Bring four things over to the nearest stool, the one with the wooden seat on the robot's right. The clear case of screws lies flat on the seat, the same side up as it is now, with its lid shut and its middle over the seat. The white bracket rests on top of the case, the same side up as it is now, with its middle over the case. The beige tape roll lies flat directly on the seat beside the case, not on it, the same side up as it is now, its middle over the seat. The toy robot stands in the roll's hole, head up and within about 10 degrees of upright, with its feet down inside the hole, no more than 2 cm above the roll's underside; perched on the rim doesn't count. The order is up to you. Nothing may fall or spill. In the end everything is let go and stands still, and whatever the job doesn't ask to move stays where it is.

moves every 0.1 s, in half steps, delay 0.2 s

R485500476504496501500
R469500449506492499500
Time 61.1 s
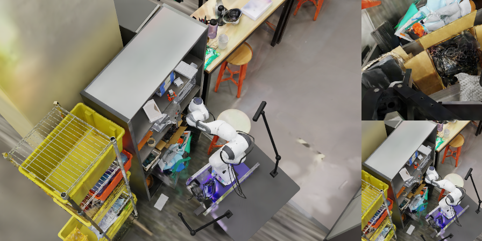C563 R521999584483598508415489448089e601999482

R452500416512486500500
R447500407514484500500
R445502405514484502500
R443502405514484502500
R441500408516484502500
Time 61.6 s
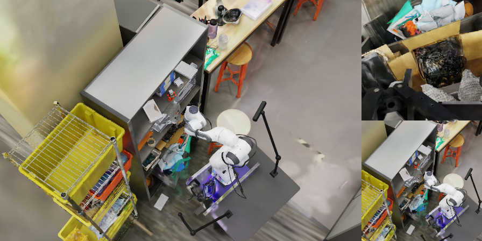C563 R509999564482597515422495437089e607999475

R439498408516484504500
R432496415515484506500
R427494418515484506500
R415492431515486508500
R406490440513486510500
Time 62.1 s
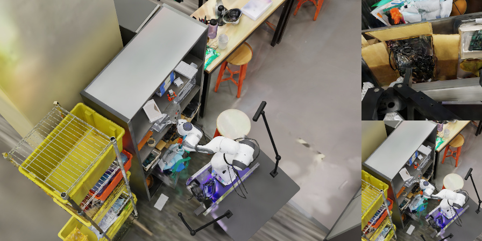C563 R492999541475594525434502425089e611999471

R396486462508488511500
R393484474508490513500
R390482490506492513500
R390484494504492513500
R409486501502494510500
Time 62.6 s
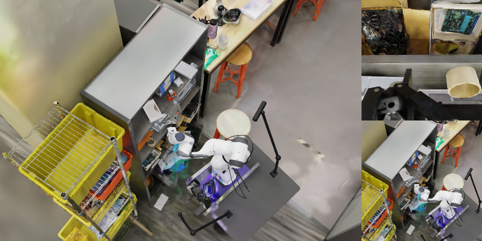C563 R466999531462588529442502419089e600999475

R427488501503494508500
R467496501
R488498498
hold
hold
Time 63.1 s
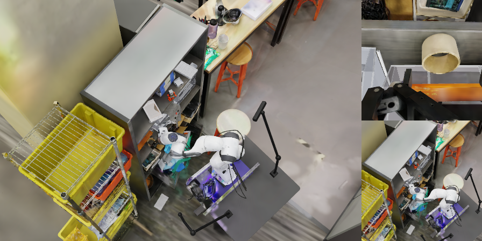C563 R452999531456585529446500416089e588999481

hold
R489522504
R478542509
R476542509
R480530511
R487520508
R485524506
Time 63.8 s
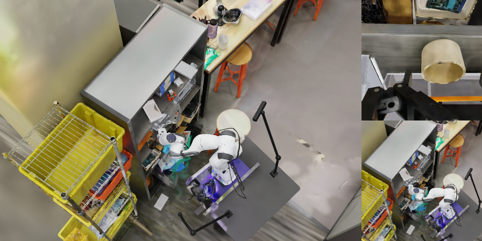C563 R448999533456585529445500416089e582999485

R484524510
R489510504
R494508501
R494508501
R491514505
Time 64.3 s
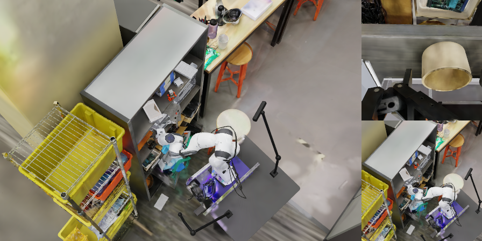C563 R446999534456585529445500416089e578999488

R489516506
R489514506
R493508503
R496504499
hold
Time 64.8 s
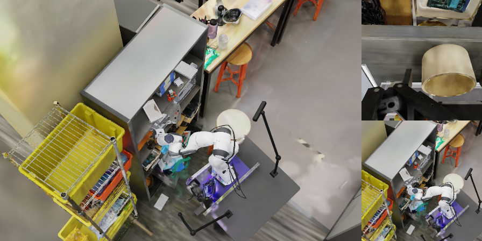C563 R444999535456585529445500416089e575999490

hold
hold
hold
R498500502500500500460
R498502502500500500460
R498502502500500500460
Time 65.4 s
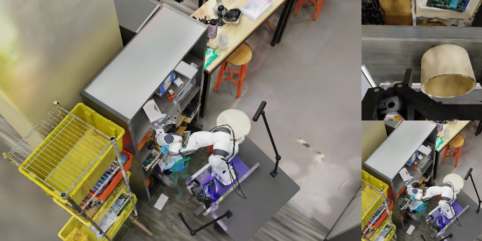C563 R444999535456585529445500416087e575999490

R500500500500500500460
R500498500500500500460
R500500500500500500460
R500500500500500500460
R509486493500500500460
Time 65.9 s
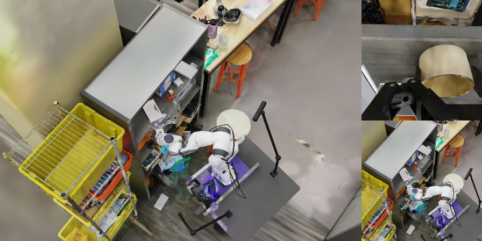C563 R444999535456585529445500416066e576999490

R518474487
R549476467
R572488452
R596496452498504500490
R605494463498508498490
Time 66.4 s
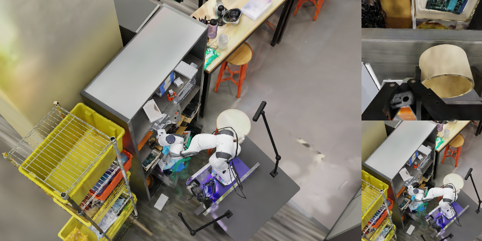C563 R452999529456585529445500416066e585999483

R609494500497518493490
R607496530495526491490
R598496559494530489490
R592498564494530489490
R588500574494530489490
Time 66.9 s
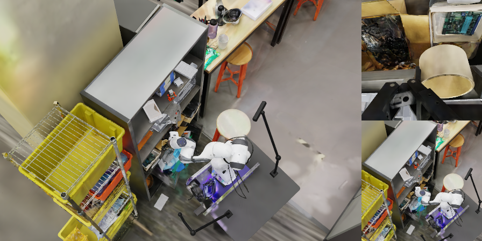C563 R478999531467588533431501428066e605999470

R588500578493530491490
R583502581495530493490
R581504583495530493490
R579508582495530493490
R576510586495528493490
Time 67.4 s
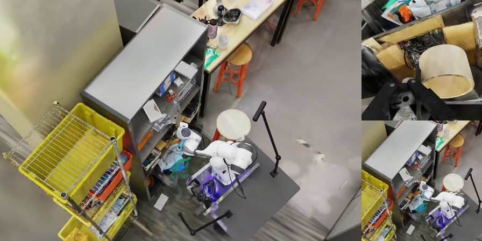C563 R501999551483592535414503450066e607999464

R574514588497528495490
R572518587497528495490
R570520587496528497490
R568522587496528497490
R568528587496526497490
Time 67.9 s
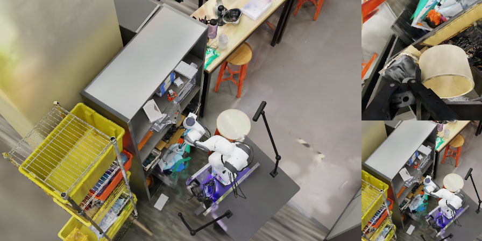C563 R521999574496594533403505475066e598999466

R570530587498526498490
R568534587498526498490
R566536587498528498490
R564540584498528498490
R566542585498526498490
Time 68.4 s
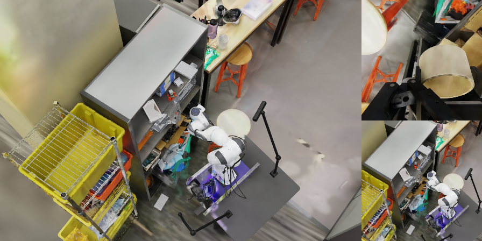C563 R537999593505595531400506497066e588999477

R567546581500526498490
R567548579500526500490
R568554575500526500490
R568556573500526500490
R568560571500526498490
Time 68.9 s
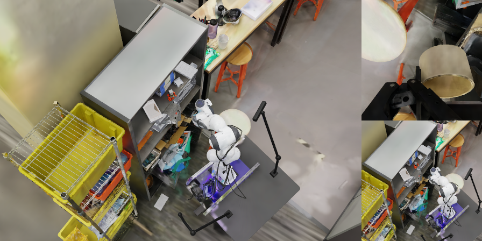C563 R557999615514596526403507525066e581999502

R571562567502528498490
R574564563502528498490
R574566559503526496490
R573570555503526496490
R573570553505528497490
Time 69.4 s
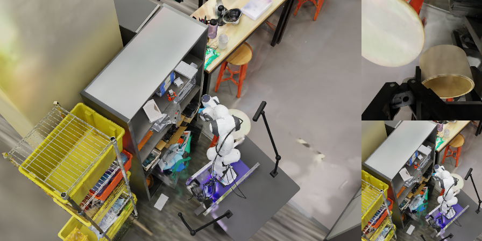C563 R575999630520595523412508546066e584999525

R576572548505528497490
R578572544505526495490
R577574540507526495490
R580574536507528493490
R582574532507526493490
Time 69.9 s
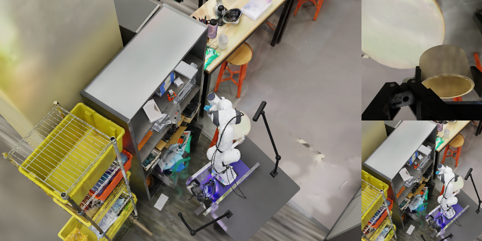C563 R597999642530594519429509570066e588999548

R580574532509526493490
R579576526509526493490
R582578522509526493490
R580578522509526491490
R582578520511524492490
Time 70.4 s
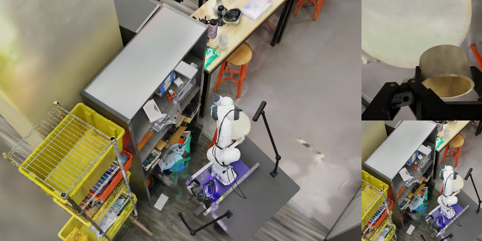C563 R618999648539591516450507586066e589999564

R580580518512524490490
R581578516511524492490
R564564516509518491490
R551550514509514495490
R525522508505508497490
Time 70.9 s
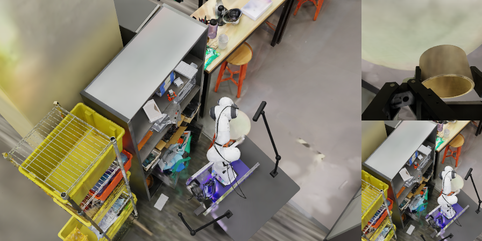C563 R639999651549586514470502595066e588999575

R508504503
R498494502
R498496498
hold
hold
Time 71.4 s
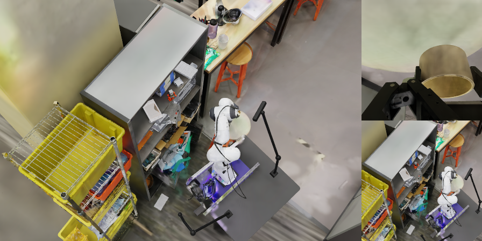C563 R642999652551585514473500596066e588999577

hold
hold
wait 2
R497520504
R495538505
R495538505
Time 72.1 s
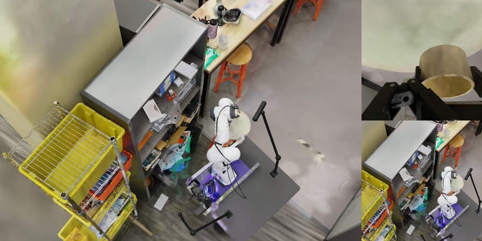C563 R642999652551585514473501596066e588999578

R495530507
R499520506
R499524506
R497522504
R499514506
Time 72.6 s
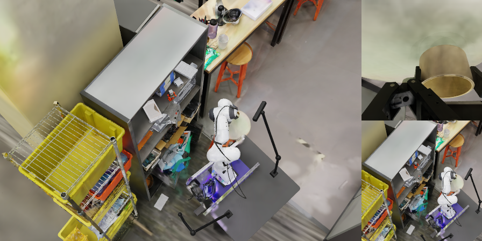C563 R641999653551585513473501596066e587999579

R499512504
R502516502
R500518502
R499516504
R499514504
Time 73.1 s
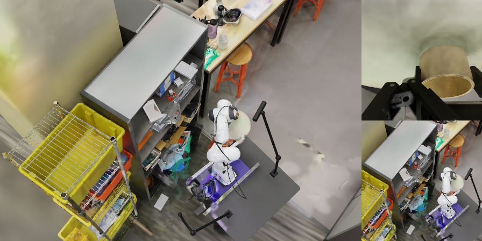C563 R640999653551585513473501596066e587999580

R500510502
R500504502
hold
hold
R500500502502500500523
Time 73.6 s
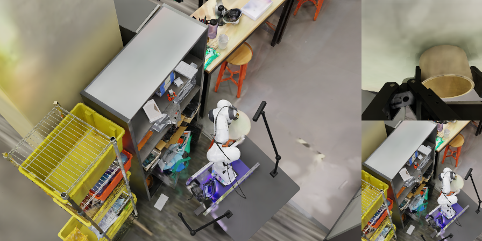C563 R640999653551585513473501596066e587999580

R502500502502500500523
R502500500500500500523
R500502500500500500517
R500500500500500500508
hold
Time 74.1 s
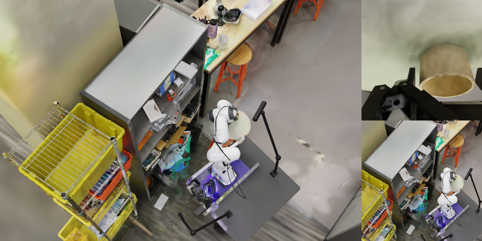C563 R640999653551585514473500596089e587999580

hold
R484474496
R467446491
R450408484498498500500
R447394478496496497500
R451390479494494499500
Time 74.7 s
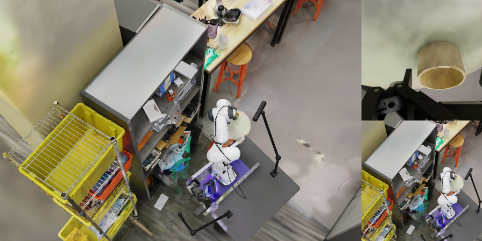C563 R636999653551585515473500596089e585999578

R455392479492492499500
R456390481492490499500
R455390479492490499500
R455392477494490499500
R455392477494488499500
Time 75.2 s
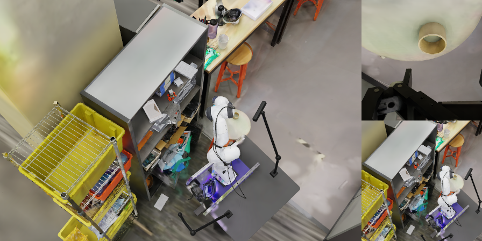C563 R623999650551585515464505593089e580999565

R457394477494488499500
R455394473494488499500
R455392475496488499500
R455394473496488501500
R456394471496486501500
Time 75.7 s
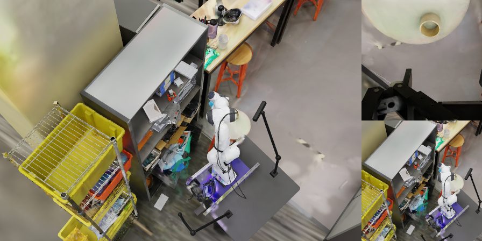C563 R612999646551585517455509589089e579999548

R456396471496486501500
R456396469496484499500
R456396469496484501500
R456396469498484502500
R456396467498484502500
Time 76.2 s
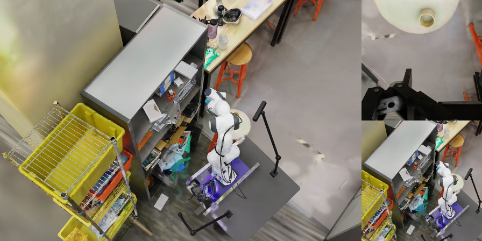C563 R600999640548585523442510581089e583999524

R454398467498482502500
R452400467498482502500
R452400467497482504500
R453400465497480504500
R451400464497478504500
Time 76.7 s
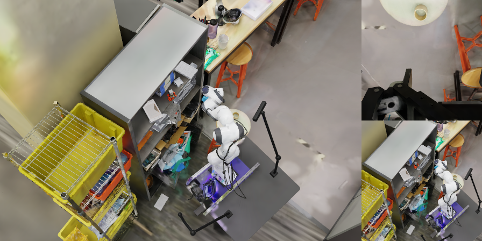C563 R590999634543585530431510572089e589999504

R451402464500480502500
R449404464499478504500
R449404464497478504500
R449404460497476504500
R445404460497476504500
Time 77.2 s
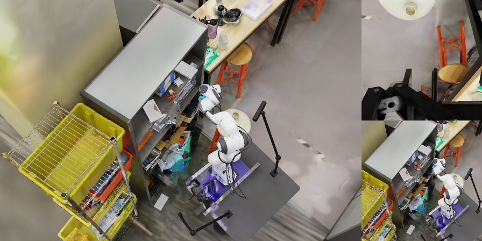C563 R576999625533586538417508555089e595999488

R444406457497474504500
R446406458497474504500
R442410457499474504500
R442412455499472504500
R440412455497472504500
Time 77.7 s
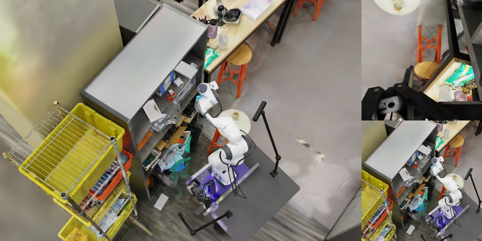C563 R561999615521587545406505534089e600999480

R438412452497472504500
R434416454497470504500
R432418452499470504500
R432420452500468502500
R429422449500468502500
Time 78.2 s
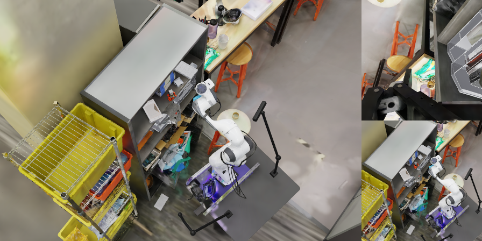C563 R545999604506587549400502509089e603999479

R422428452500468502500
R420430454500468502500
R416434451498468502500
R415436449498466502500
R423450458500472502500
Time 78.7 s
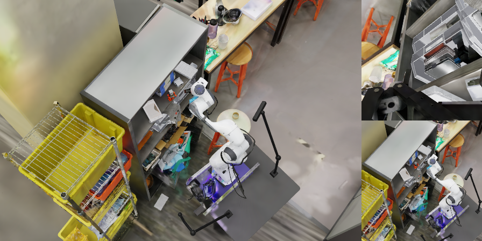C563 R525999591490586550402501480089e601999483

R436464466500478502500
R444472469500480500500
R461478478500484500500
R459478476500484500500
R455480475500482500500
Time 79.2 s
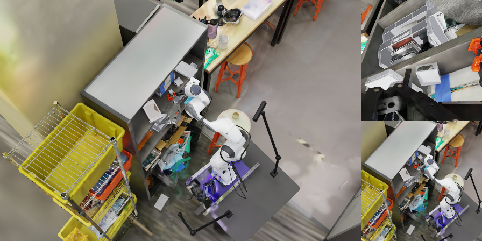C563 R509999582480585548408500461089e596999489

R450478472500484502500
R460484480498488500500
R476488486498490500500
R480490487500492500500
R480492487500492500500
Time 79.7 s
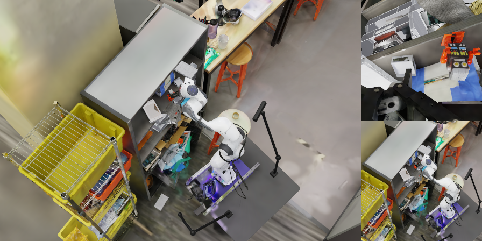C563 R499999578474585546413500450089e592999492

R479494489500492500500
R483494493498494500500
R487496492498494500500
R488494488
R485494490500494500500
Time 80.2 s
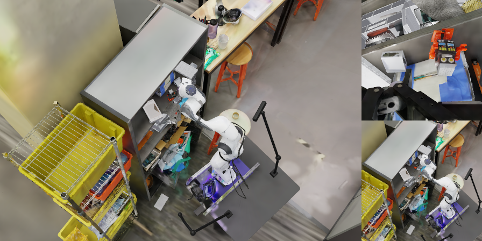C563 R495999576472585545416500446089e589999494

R487496492
R491500495
R497500495
hold
hold
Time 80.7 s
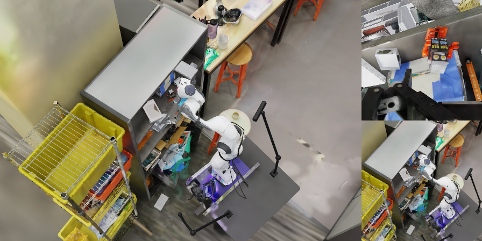C563 R493999574471585544417500444089e588999495

hold
hold
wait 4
R494520511500500500491
R489538523500502500491
R485554532502502502493
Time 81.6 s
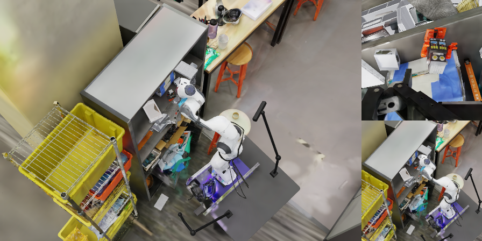C563 R493999574471585544417500444087e588999495

R488548527
R493538517
R495522509
R495518509
R497518510
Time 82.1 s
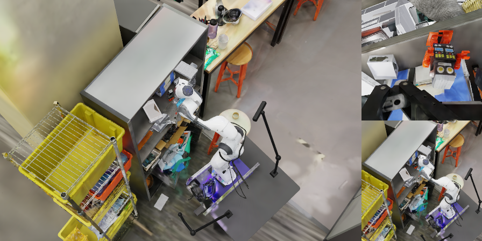C563 R489999580471585544417500445080e591999493

R494520511
R497514508
R497510506
R499512506
R497514508
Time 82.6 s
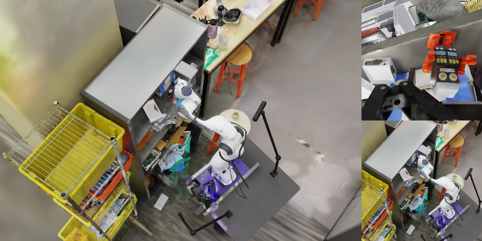C563 R488999582470585544417500445080e591999493

R497514506
R499510504
R500506502
hold
hold
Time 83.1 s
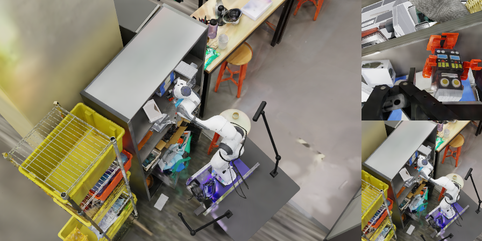C563 R487999584470585544417500445080e591999493

hold
R502502500500502500460
R502502500500502500460
R500502500500500500460
R500500500500500500460
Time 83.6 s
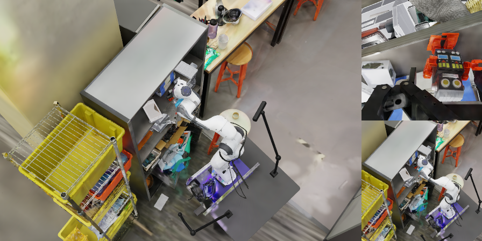C563 R487999584471585544416500445068e591999493

R500500500500500500460
R500500502500500500460
R500500502500500500460
R504476499500500500460
R509450495
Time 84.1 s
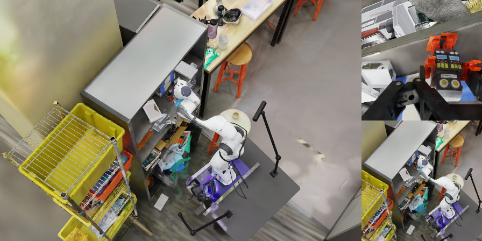C563 R487999584470585545416500445056e591999493

R532446476
R550462463
R575490459498504500490
R591504461498508500490
R594534494498518500490
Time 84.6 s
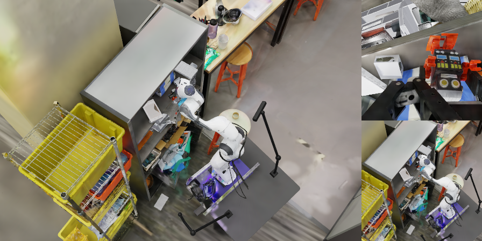C563 R497999578471585545416500446056e594999490

R588550519498526500490
R580566544498532500490
R576566550498532502490
R574568549498530502490
R571568553498530502490
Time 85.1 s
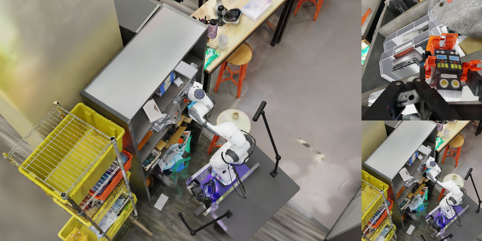C563 R518999581481586547406499465056e604999480

R566570556500530502490
R563572556500528500490
R561576555498528502490
R558576557498528502490
R558576561500526502490
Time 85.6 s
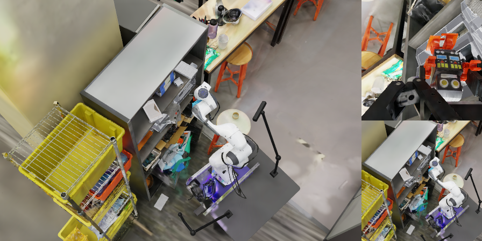C563 R538999597495587548400497494056e606999474

R554578561500526502490
R552578558500524502490
R552578558498524502490
R550580558500524502490
R550582560500524502490
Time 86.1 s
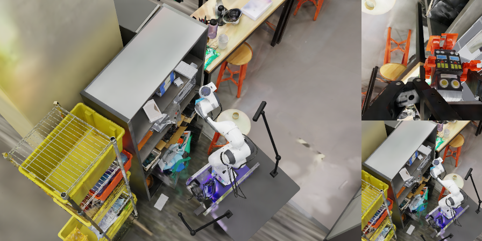C563 R553999611504588547402495518056e603999475

R548584556500524502490
R551584554498524502490
R549582554500522500490
R549584554500522500490
R549588550500522502490
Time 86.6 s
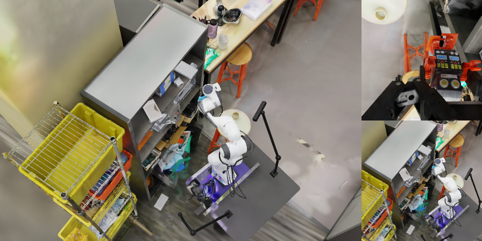C563 R566999625513589543408495539056e597999483

R550588548500522502490
R550588548500522502490
R548588545500522502490
R550590544500522502490
R552590542500522502490
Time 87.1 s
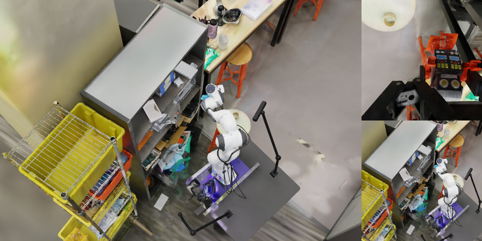C563 R578999635519590539417494556056e591999496

R553590538500520500490
R553590538500520500490
R553590536502520500490
R554590534502520500490
R558590531502520500490
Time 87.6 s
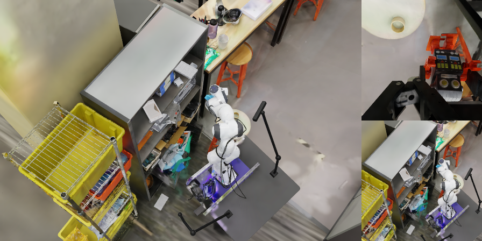C563 R594999645525591533431493572056e587999517

R558590529502520500490
R561590527502520500490
R561590523502520500490
R564588520504518501490
R564588518504518501490
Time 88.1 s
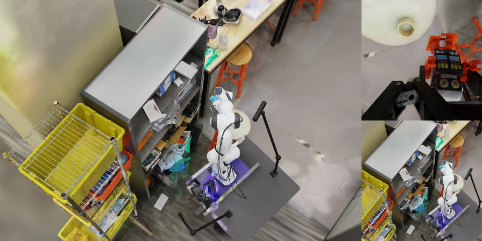C563 R610999650530591528447492584056e585999537

R567588514504518501490
R569586514504518499490
R569586510506518499490
R570588508506516499490
R566588506506514499490
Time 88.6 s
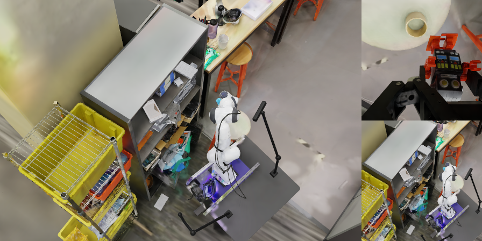C563 R628999652534591525462489592056e585999555

R564586507506514499490
R542580506506510501490
R525574508504506501490
R509564507
R503560508
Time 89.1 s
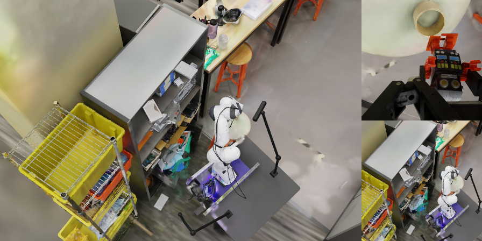C563 R641999651536590525472485595056e586999569

R499532508
R499508506
R499490504
R500496500
hold
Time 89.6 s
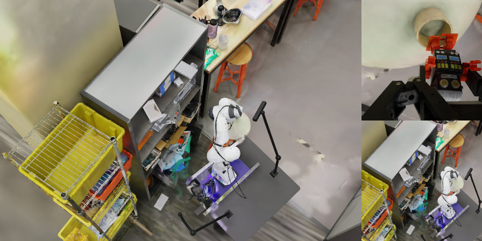C563 R641999652536590526473484595056e585999573

hold
R501498504
hold
hold
hold
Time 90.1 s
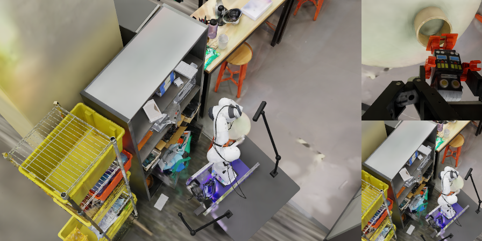C563 R641999652537590525472484595056e585999574

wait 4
R498516498
R498528498
R500526500
R501516504
R502510502
R502512498
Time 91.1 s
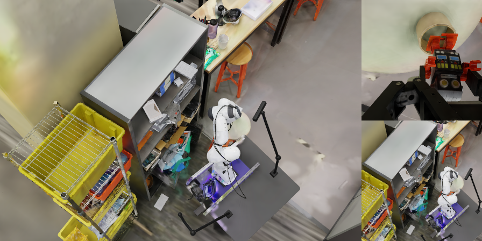C563 R641999652537590525472485595056e584999575

R505510497
R508502497
R509502495
R505508497
R500514498
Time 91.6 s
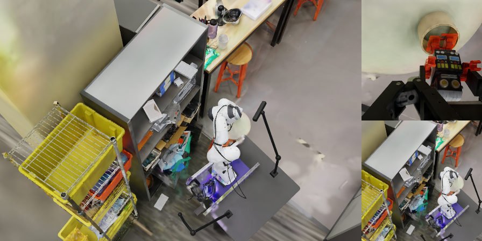C563 R642999651537590525473485595056e585999576

R500512500
R500506502
hold
hold
hold
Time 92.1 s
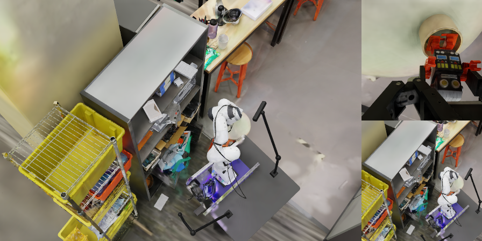C563 R642999651537590525472485595056e584999576

hold
R496508501493500491490
R491516505488498482490
R486520510487500478490
R488518510490502482490
R501514504490502486490
R507508505495500491490
R504510503
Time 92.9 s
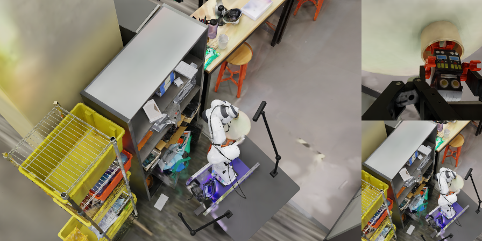C563 R640999652549585517471498596056e573999577

R500512500
R502514500
R502512502
R502508502
hold
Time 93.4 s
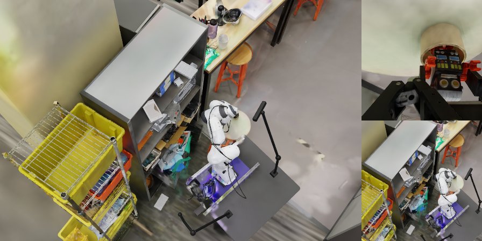C563 R640999652551585516471499596056e572999578

hold
hold
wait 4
R500498500498500500524
R500498500498500500524
R500498500500500500524
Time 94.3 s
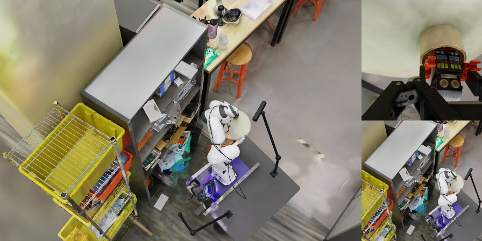C563 R640999652551585516471499596056e572999578

R500498498500500502518
R501500496500500502509
hold
hold
hold
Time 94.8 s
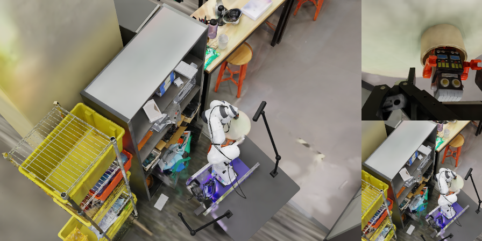C563 R640999652550585516471499596080e573999578

hold
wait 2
R484474496
R469446491
R448414482498496498500
R441404475496494497500
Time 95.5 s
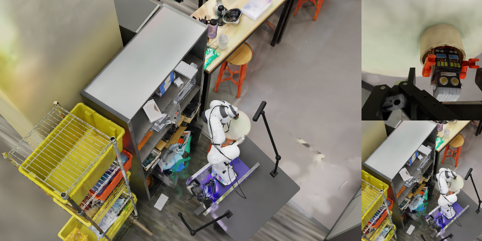C563 R637999652550585516471499596080e571999576

R433408472490484501500
R431410474484476502500
R433412474482470501500
R429414473482468501500
R426418469484466500500
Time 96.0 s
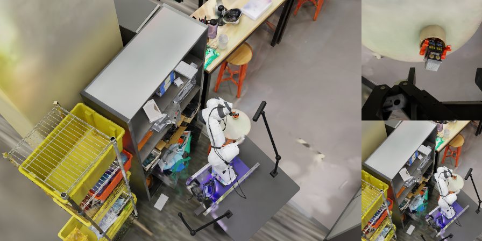C563 R620999647547587516454508589080e565999563

R428416469486466500500
R430416467486466498500
R430416465486464498500
R430414465488464498500
R429416463490464499500
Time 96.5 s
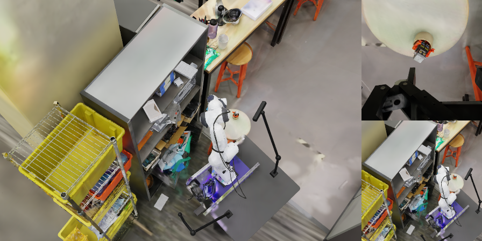C563 R601999640542589519429519567080e569999544

R433418462493464495500
R433420464495462493500
R433422462495462493500
R435420462497464493500
R435420460499464492500
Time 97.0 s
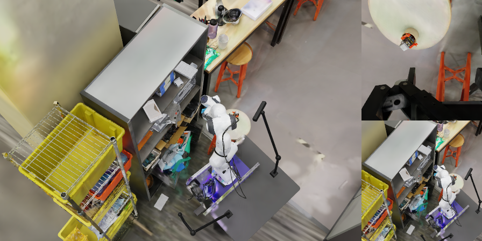C563 R582999631537589528411526538080e580999522

R435424460501464492500
R439426459503464490500
R441424459503464490500
R440426457506464489500
R442426457508464489500
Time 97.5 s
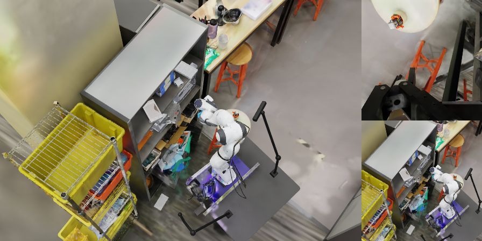C563 R566999622533586540406532510080e594999505

R444430457510466487500
R446430458510466487500
R446428458512466488500
R446430456514466488500
R448432454514468488500
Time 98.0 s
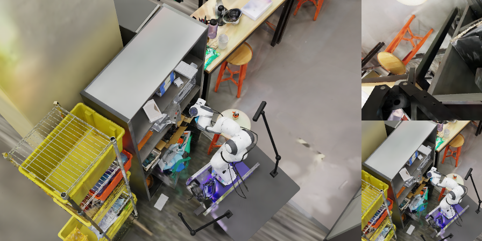C563 R549999610524578558412543479080e609999489

R448432454516468488500
R448430456516468488500
R450432454518468488500
R452434453518470487500
R450434452518470487500
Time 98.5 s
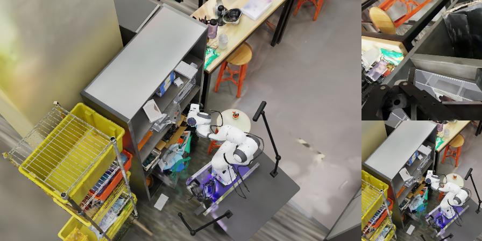C563 R534999599511566574427556462080e620999479

R451434450518470488500
R451432450520470489500
R453434451522470489500
R451436448522470489500
R451436448520470489500
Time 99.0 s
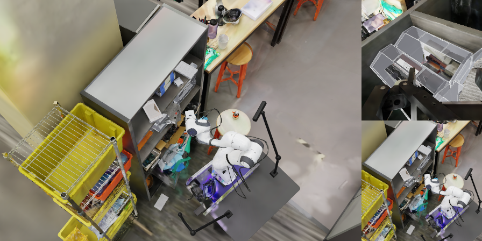C563 R521999586495550586446571455080e629999475

R451434446520472489500
R451432446522472489500
R452432444524472489500
R452432442524470489500
R452432440524472489500
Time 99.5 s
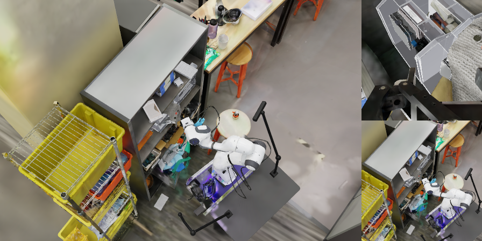C563 R509999573477536591464583458080e635999474

R452432440524472489500
R452432438524472489500
R455432437524472489500
R457432435524472489500
R455434433524474489500
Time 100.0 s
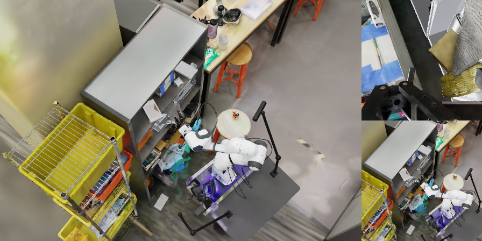C563 R495999555454517587484595472080e639999476

R457432433526474490500
R457432433526474490500
R455436435526472490500
R463446446519478493500
R470458457515482494500
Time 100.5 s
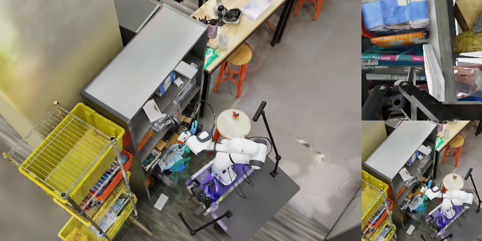C563 R484999537435503576497600493080e640999479

R485480480509492495500
R493494495
hold
hold
hold
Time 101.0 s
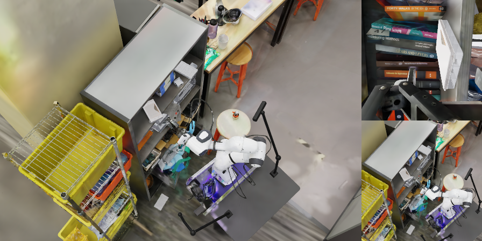C563 R480999532429500571500600500080e639999481

R488514514500500500474
R476530527500500500474
R466538537500500500476
R469528534500500502486
R476514525
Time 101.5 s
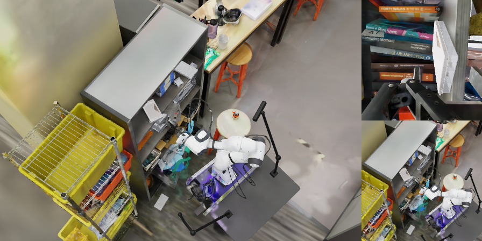C563 R477999535429501571501600500063e637999481

R479506521
R481500517
R482498515
R486498512
R490498511
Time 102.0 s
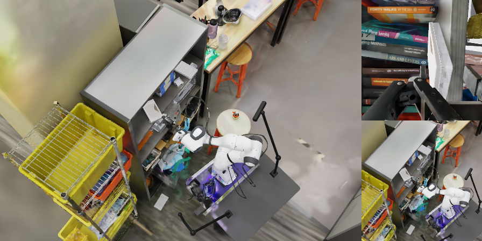C563 R471999542430500571500600500054e630999480

R490498511
R488500510
R486498510
R489498508
R495498505
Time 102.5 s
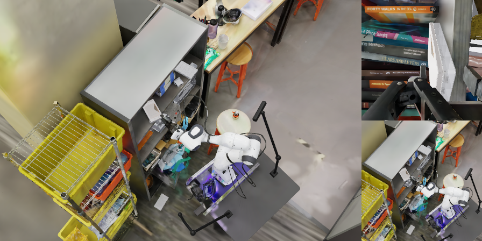C563 R469999544430500571500600500054e627999481

hold
hold
hold
R500500500500498500460
R500500502500498500460
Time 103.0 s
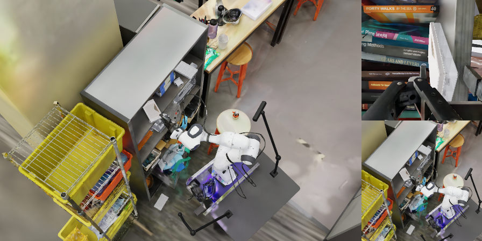C563 R468999545430500571500600500054e625999481

R500500502500500500460
R500500500500500500460
R498500498500500500468
R500500500500500500476
R500500500500500500476
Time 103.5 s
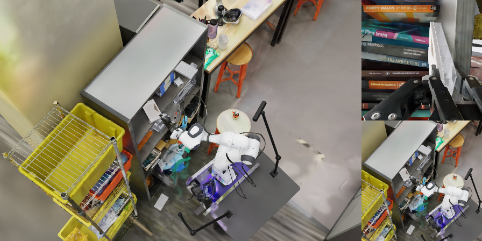C563 R468999545429500570500600500024e626999481

R509480493500500500476
R518460487
R549444467
R571444454500502500490
R592458467500514500490
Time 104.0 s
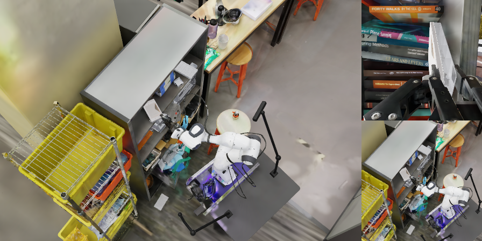C563 R472999542429500570500600500024e630999480

R593464487502526500490
R581476516502534500490
R573482527500538500490
R573490539500540500490
R572490535502540500490
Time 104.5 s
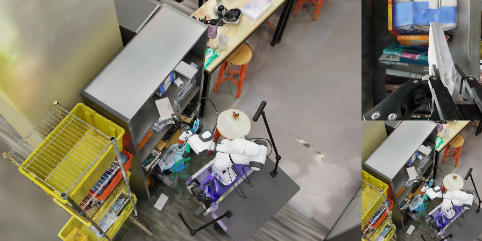C563 R494999542447500585499600500024e640999474

R574496535502540500490
R571502537502540500490
R569508539502538500490
R569514542502538500490
R568528546500540500490
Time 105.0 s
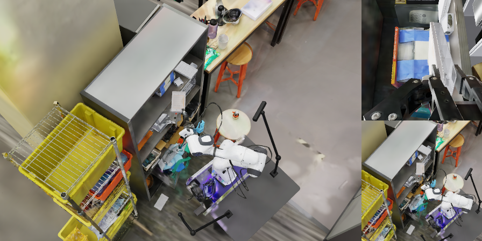C563 R512999552481499598499600501024e637999463

R566536548500540500490
R559548551500540500490
R556558557500538500490
R552570558500538500490
R550574560502534500490
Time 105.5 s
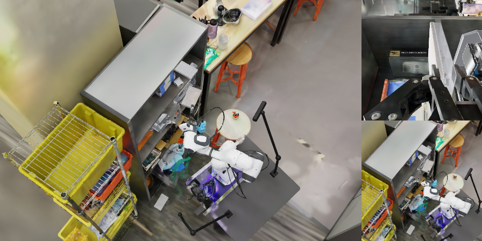C563 R530999566517501599500600499024e627999454

R544580559502532498490
R540582558502530498490
R537586554502526498490
R535586554502524498490
R535590550502520500490
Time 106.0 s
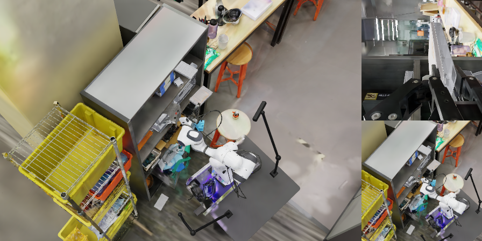C563 R542999581545501589500600499024e611999453

R533590547504520501490
R530592545504518499490
R532594543503518496490
R530596541502514498490
R533594539502512498490
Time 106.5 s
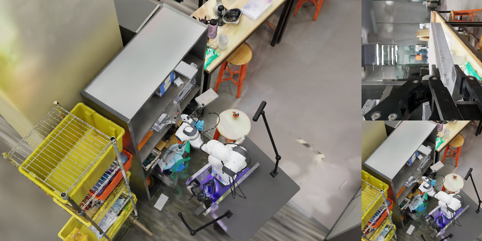C563 R552999593560501580500600499024e593999463

R533596535502510498490
R532598533502510498490
R530600529502508498490
R530600527504508499490
R533600525504506499490
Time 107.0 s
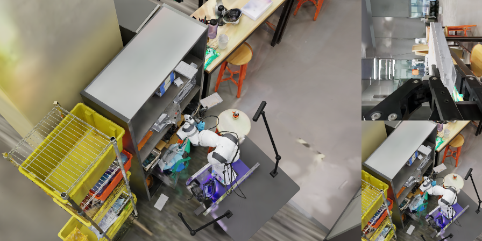C563 R561999602568502573500600498024e578999487

R533600525502506498490
R531602523
R531602521502504498490
R532604517
R532604517502502498490
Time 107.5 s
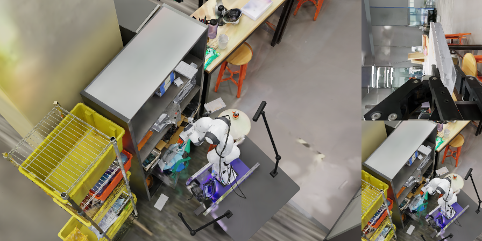C563 R570999606571501570499600499024e569999521

R530604515
R529604512502502498490
R527606512
R527606512
R527608512
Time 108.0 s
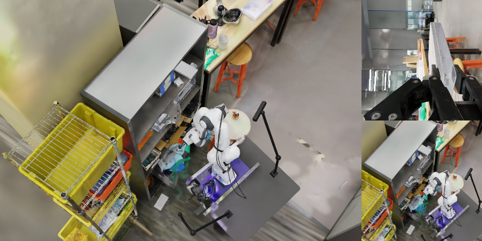C563 R579999609573502568499600498024e563999551

R527608508
R523608509
R523606507
R525606508
R525608508
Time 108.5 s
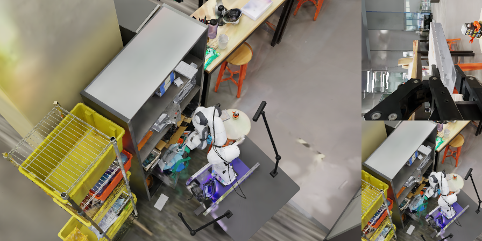C563 R587999610573502568499600498024e557999568

R523608507
R523610507
R517588507
R515568506
R505528507
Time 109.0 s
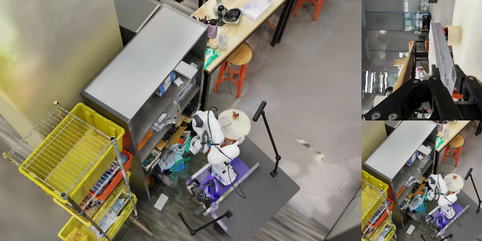C563 R593999610573501568499600499024e554999574

R501504506
R497492504
R498492502
R500494500
R500494502
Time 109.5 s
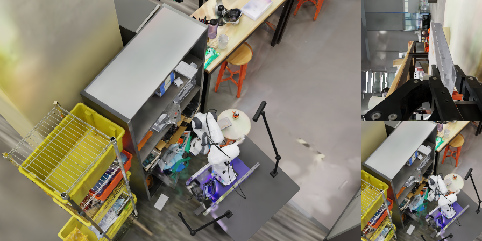C563 R594999611573501568499600499024e553999574

hold
hold
hold
R500518500
R500534500
R500544500
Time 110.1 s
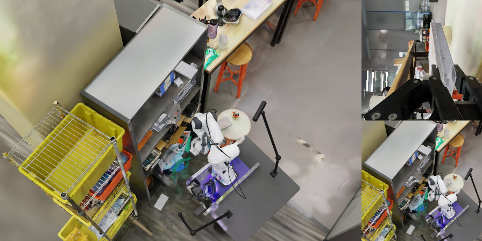C563 R594999611573500569500600499024e553999574

R500530500
R500520502
R500518502
R500522500
R500518500
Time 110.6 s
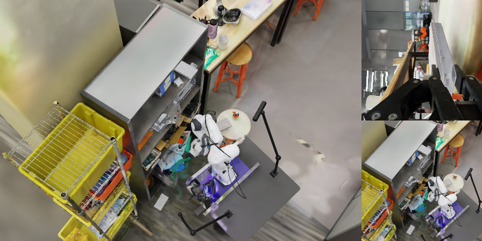C563 R594999611573500568500600500024e552999573

R500514502
R500514502
R500518502
R500516500
R500508502
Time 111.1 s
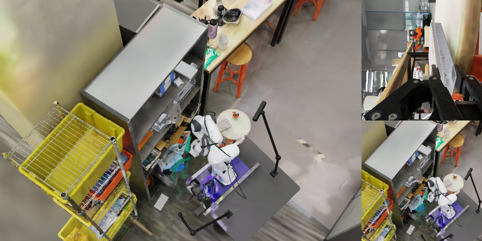C563 R594999611573500568500600500024e552999573

R500504502
hold
hold
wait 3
R500500500500500500530
R500500500500500500530
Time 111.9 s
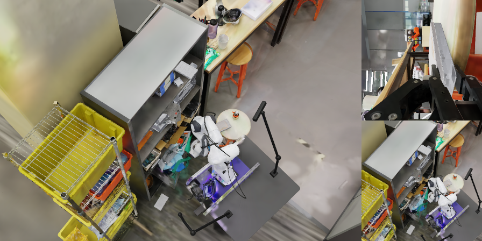C563 R594999611573500569500600500024e552999572

R500500500500500500530
R500502498500500500522
R500502498500500502513
hold
hold
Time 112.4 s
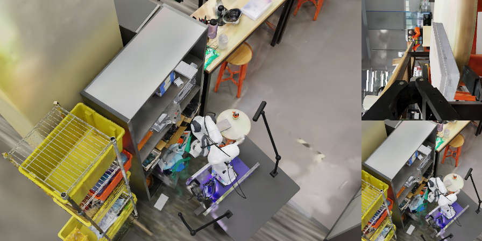C563 R594999611573500569500600500054e552999572

hold
hold
R481500481500500500526
R461500464500500500526
R450490452500500498524
R454482455502500498514
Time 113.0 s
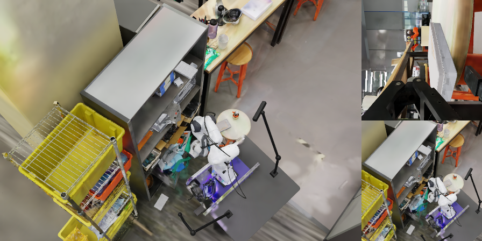C563 R591999608573501569499600499065e550999572

R472450470500500500505
R483420481
R491392493497502504500
R493386493495504507500
R498384500492504511500
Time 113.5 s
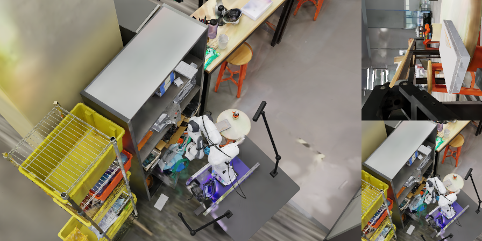C563 R582999601572501569499600499080e546999569

R503382505492504513500
R503384507492506515500
R501386506492506513500
R495386505494506513500
R495386503496506514500
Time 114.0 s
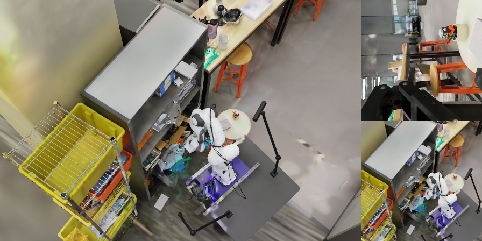C563 R582999602574512566489599494080e553999563

R494386501498506516500
R494386501498506516500
R490386501498506514500
R486386500500508514500
R482388499502508516500
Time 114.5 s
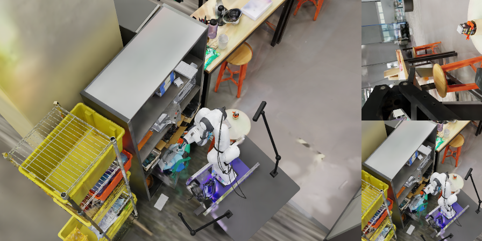C563 R580999604575524562474596494080e567999535

R482388497501508518500
R480388497501506520500
R479390495499506520500
R475392494499504522500
R473392494498504524500
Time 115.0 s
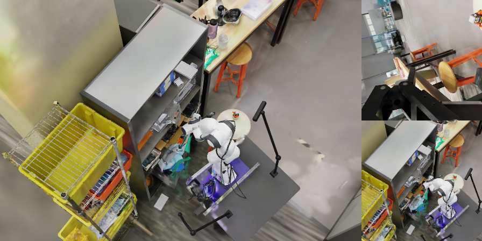C563 R574999604574535558458591498080e577999499

R468392495498500526500
R466392495496500526500
R465394493494498527500
R465394493492498529500
R465392493492494529500
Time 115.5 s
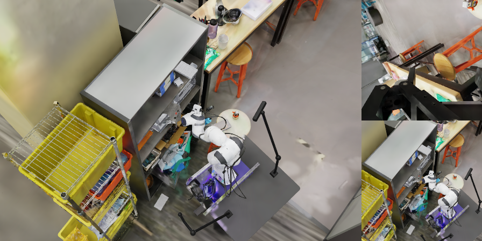C563 R567999603565550557440580498080e588999475

R463394490492492529500
R459396490490490529500
R459396490488490529500
R456396494488488529500
R453396493488486527500
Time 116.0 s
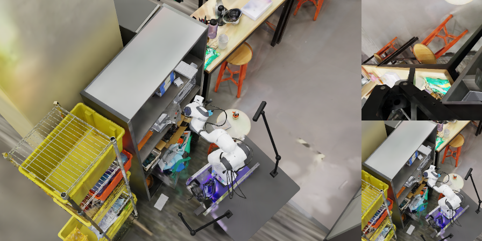C563 R556999601543570557420559488080e598999466

R448398494488482527500
R446398496486482526500
R441402503486480526500
R434404506486480526500
R426410509486478524500
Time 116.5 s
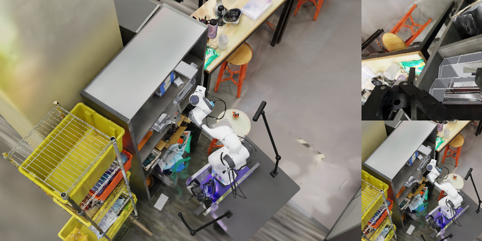C563 R543999600516583554412536470080e601999472

R423412513487478522500
R416416518489478523500
R414420520491478523500
R412426521491478521500
R412428521491480521500
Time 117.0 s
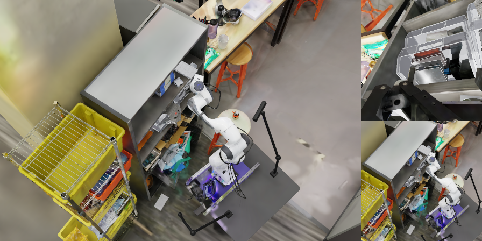C563 R523999604487587547414514451080e595999487

R424442519493484517500
R441454518494486513500
R471476506497492506500
R490490502
hold
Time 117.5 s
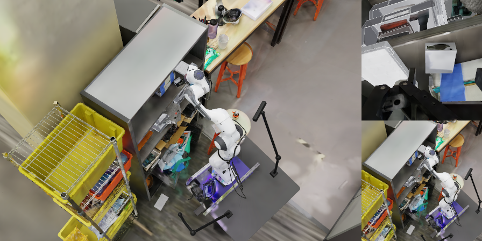C563 R506999608469586540420500440080e587999500

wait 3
R492526513500498500500
R484546524
R484544524500496500500
R487530516
R492522511
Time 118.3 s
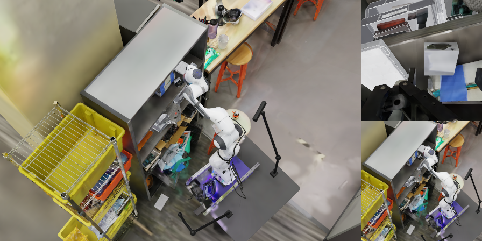C563 R504999612470587540421501438080e586999501

R490528515
R488524512
R493510505
R495510505
R495512505
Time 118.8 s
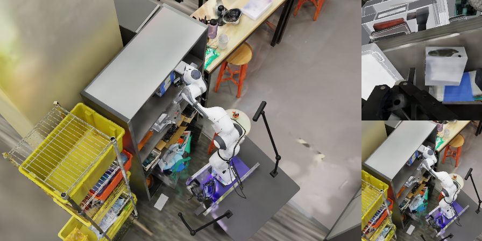C563 R502999614469587539422501438080e586999501

R493514507
R493512507
R493512507
R495510507
R495504503
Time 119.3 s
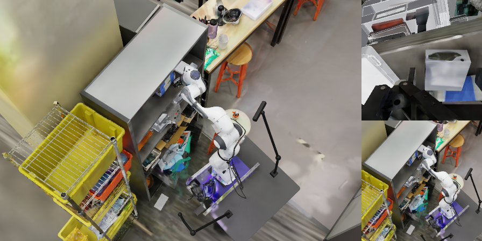C563 R501999615469587539422500438080e586999501

hold
hold
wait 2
R500500502500500502460
R500502502500500502460
R500502502500500500460
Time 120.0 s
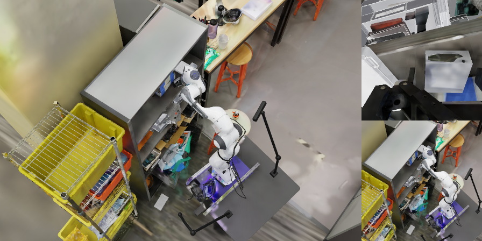C563 R501999616469587539422500438078e586999501

R500502500500500500460
R500500500500500500460
R500500500500500500460
R500500500500500500460
R500500500500500500460
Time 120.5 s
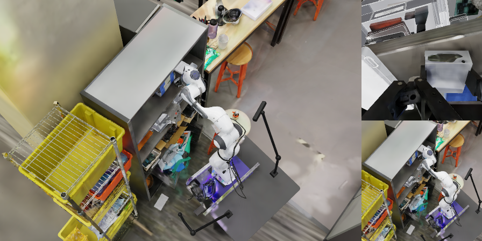C563 R501999616469587539422500438053e586999501

R507476497
R513454492
R541454472
R561472456
R585492444
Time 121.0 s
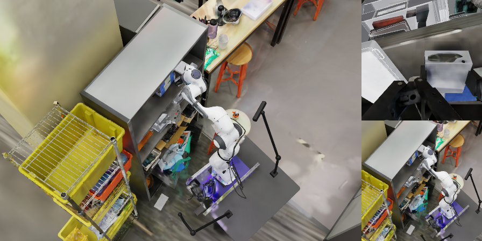C563 R504999614469587539422500438053e588999499

R598498440500502500490
R595528459500508500490
R586552482498510498490
R573582509498512498490
R569588522500514498490
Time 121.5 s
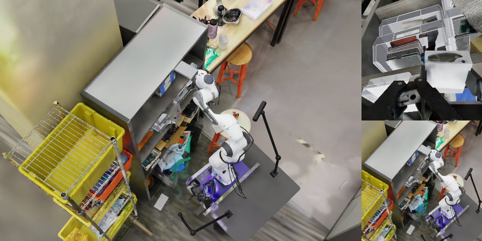C563 R527999602471587540419500442053e600999485

R565594528500516500490
R561596527500516500490
R556596531500514500490
R554596532502514500490
R547598535502514500490
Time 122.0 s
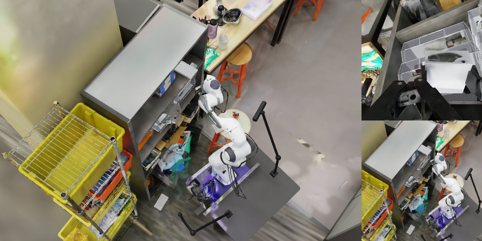C563 R544999610478588542412500453053e605999477

R545600537502516500490
R543600539500516500490
R543600541500514500490
R539600540500514502490
R537602540502516502490
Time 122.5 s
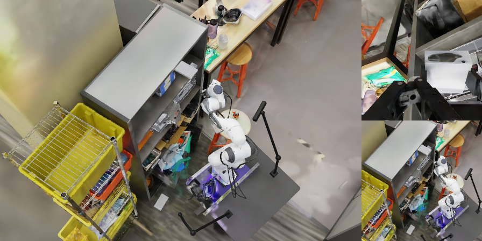C563 R557999619484588544406499466053e604999476

R537602538502516502490
R535602538500516502490
R535604536500516502490
R533604535500516502490
R534606529500518502490
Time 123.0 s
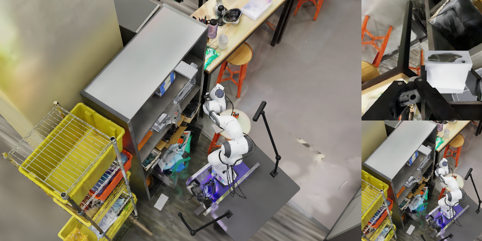C563 R566999628488588545402497480053e599999485

R536606530500518502490
R535606525500520502490
R533608523500520502490
R534608519500522502490
R534608517500524502490
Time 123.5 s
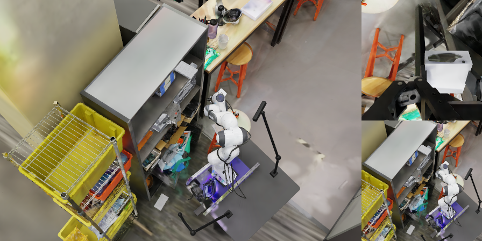C563 R575999634494589546400495496053e592999501

R534608513500524502490
R533608511500524502490
R534608505500526500490
R536610501498528500490
R535608499498530498490
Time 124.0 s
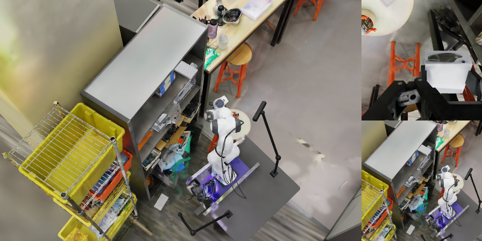C563 R585999636503590544402494521053e582999527

R537608497500530498490
R535606493501532494490
R535608485501532494490
R535604483503532494490
R537604479503534494490
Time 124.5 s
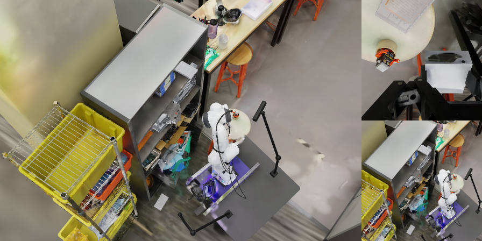C563 R595999633518590540412497548053e568999550

R538604475503534492490
R532602476505532491490
R523584479505526493490
R523566481505520495490
R511528496502510498490
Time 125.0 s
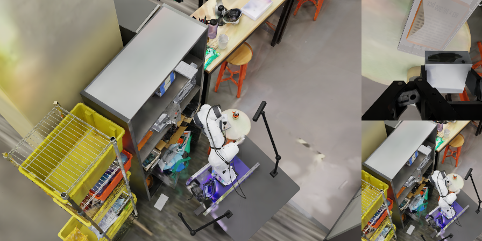C563 R604999626535587535429500571053e555999564

R504506503
R500496502
hold
hold
hold
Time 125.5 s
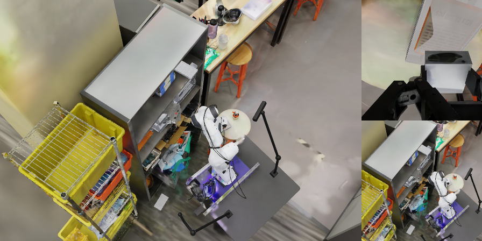C563 R606999625537586534433500574053e551999566

hold
R500520502
R501536504
R503544507
R503530507
R499520504
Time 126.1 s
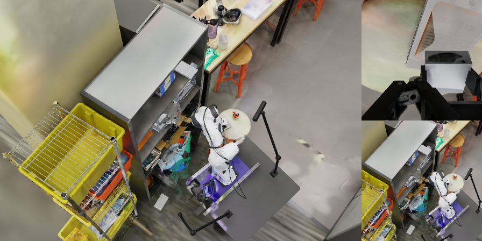C563 R606999625537587534432500574053e551999568

R497518504
R500520502
R502516502
R502514502
R500516502
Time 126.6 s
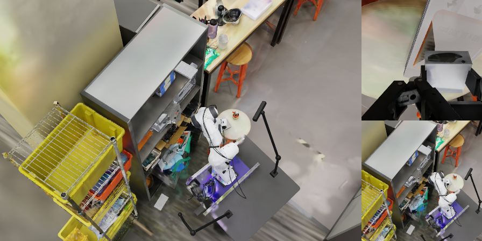C563 R606999626537587534432500574053e552999570

R500518502
R500514502
R500506502
hold
hold
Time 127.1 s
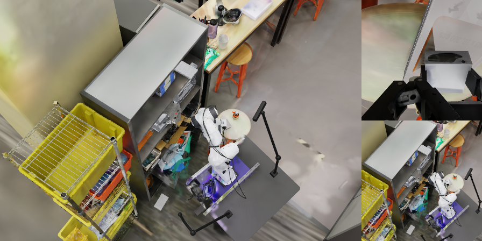C563 R606999626537587534432500574053e552999571

hold
R500500500500502500527
R500500500500500500527
R500498500500500500527
R500496500500500500521
R495474495500500500512
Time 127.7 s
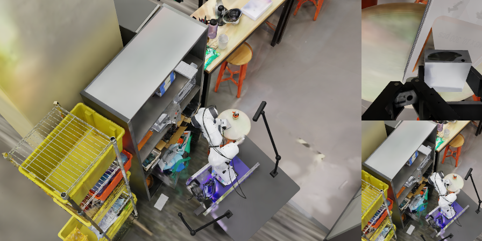C563 R606999626537587534433500574068e551999570

R491454491
R485426482
R481416477
R479414475
R479416477
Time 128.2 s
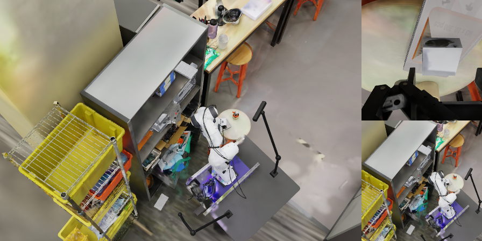C563 R603999624537586534432499574080e550999565

R487434480
R490448484
R497476492
R501492496
hold
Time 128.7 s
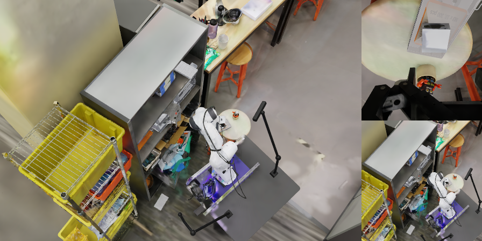C563 R599999620537586534432500574080e547999555

hold
hold
hold
hold
hold
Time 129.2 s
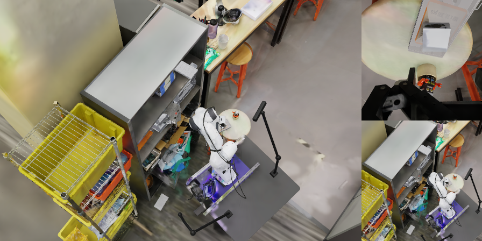C563 R600999620537587534433500574080e546999554

hold
hold
hold
hold
hold
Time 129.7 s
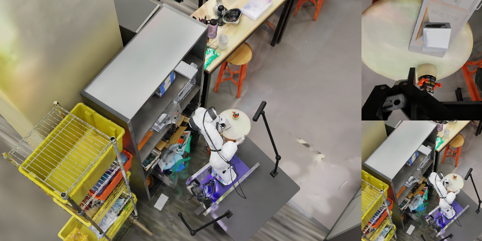C563 R600999620537587534433500574080e546999554

hold
hold
hold
hold
hold
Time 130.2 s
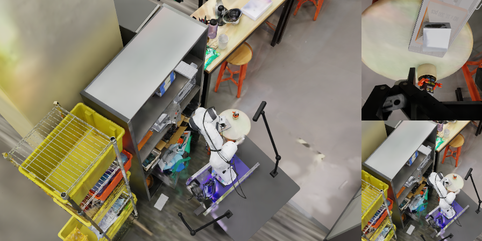C563 R600999620537587534433500574080e546999554

done
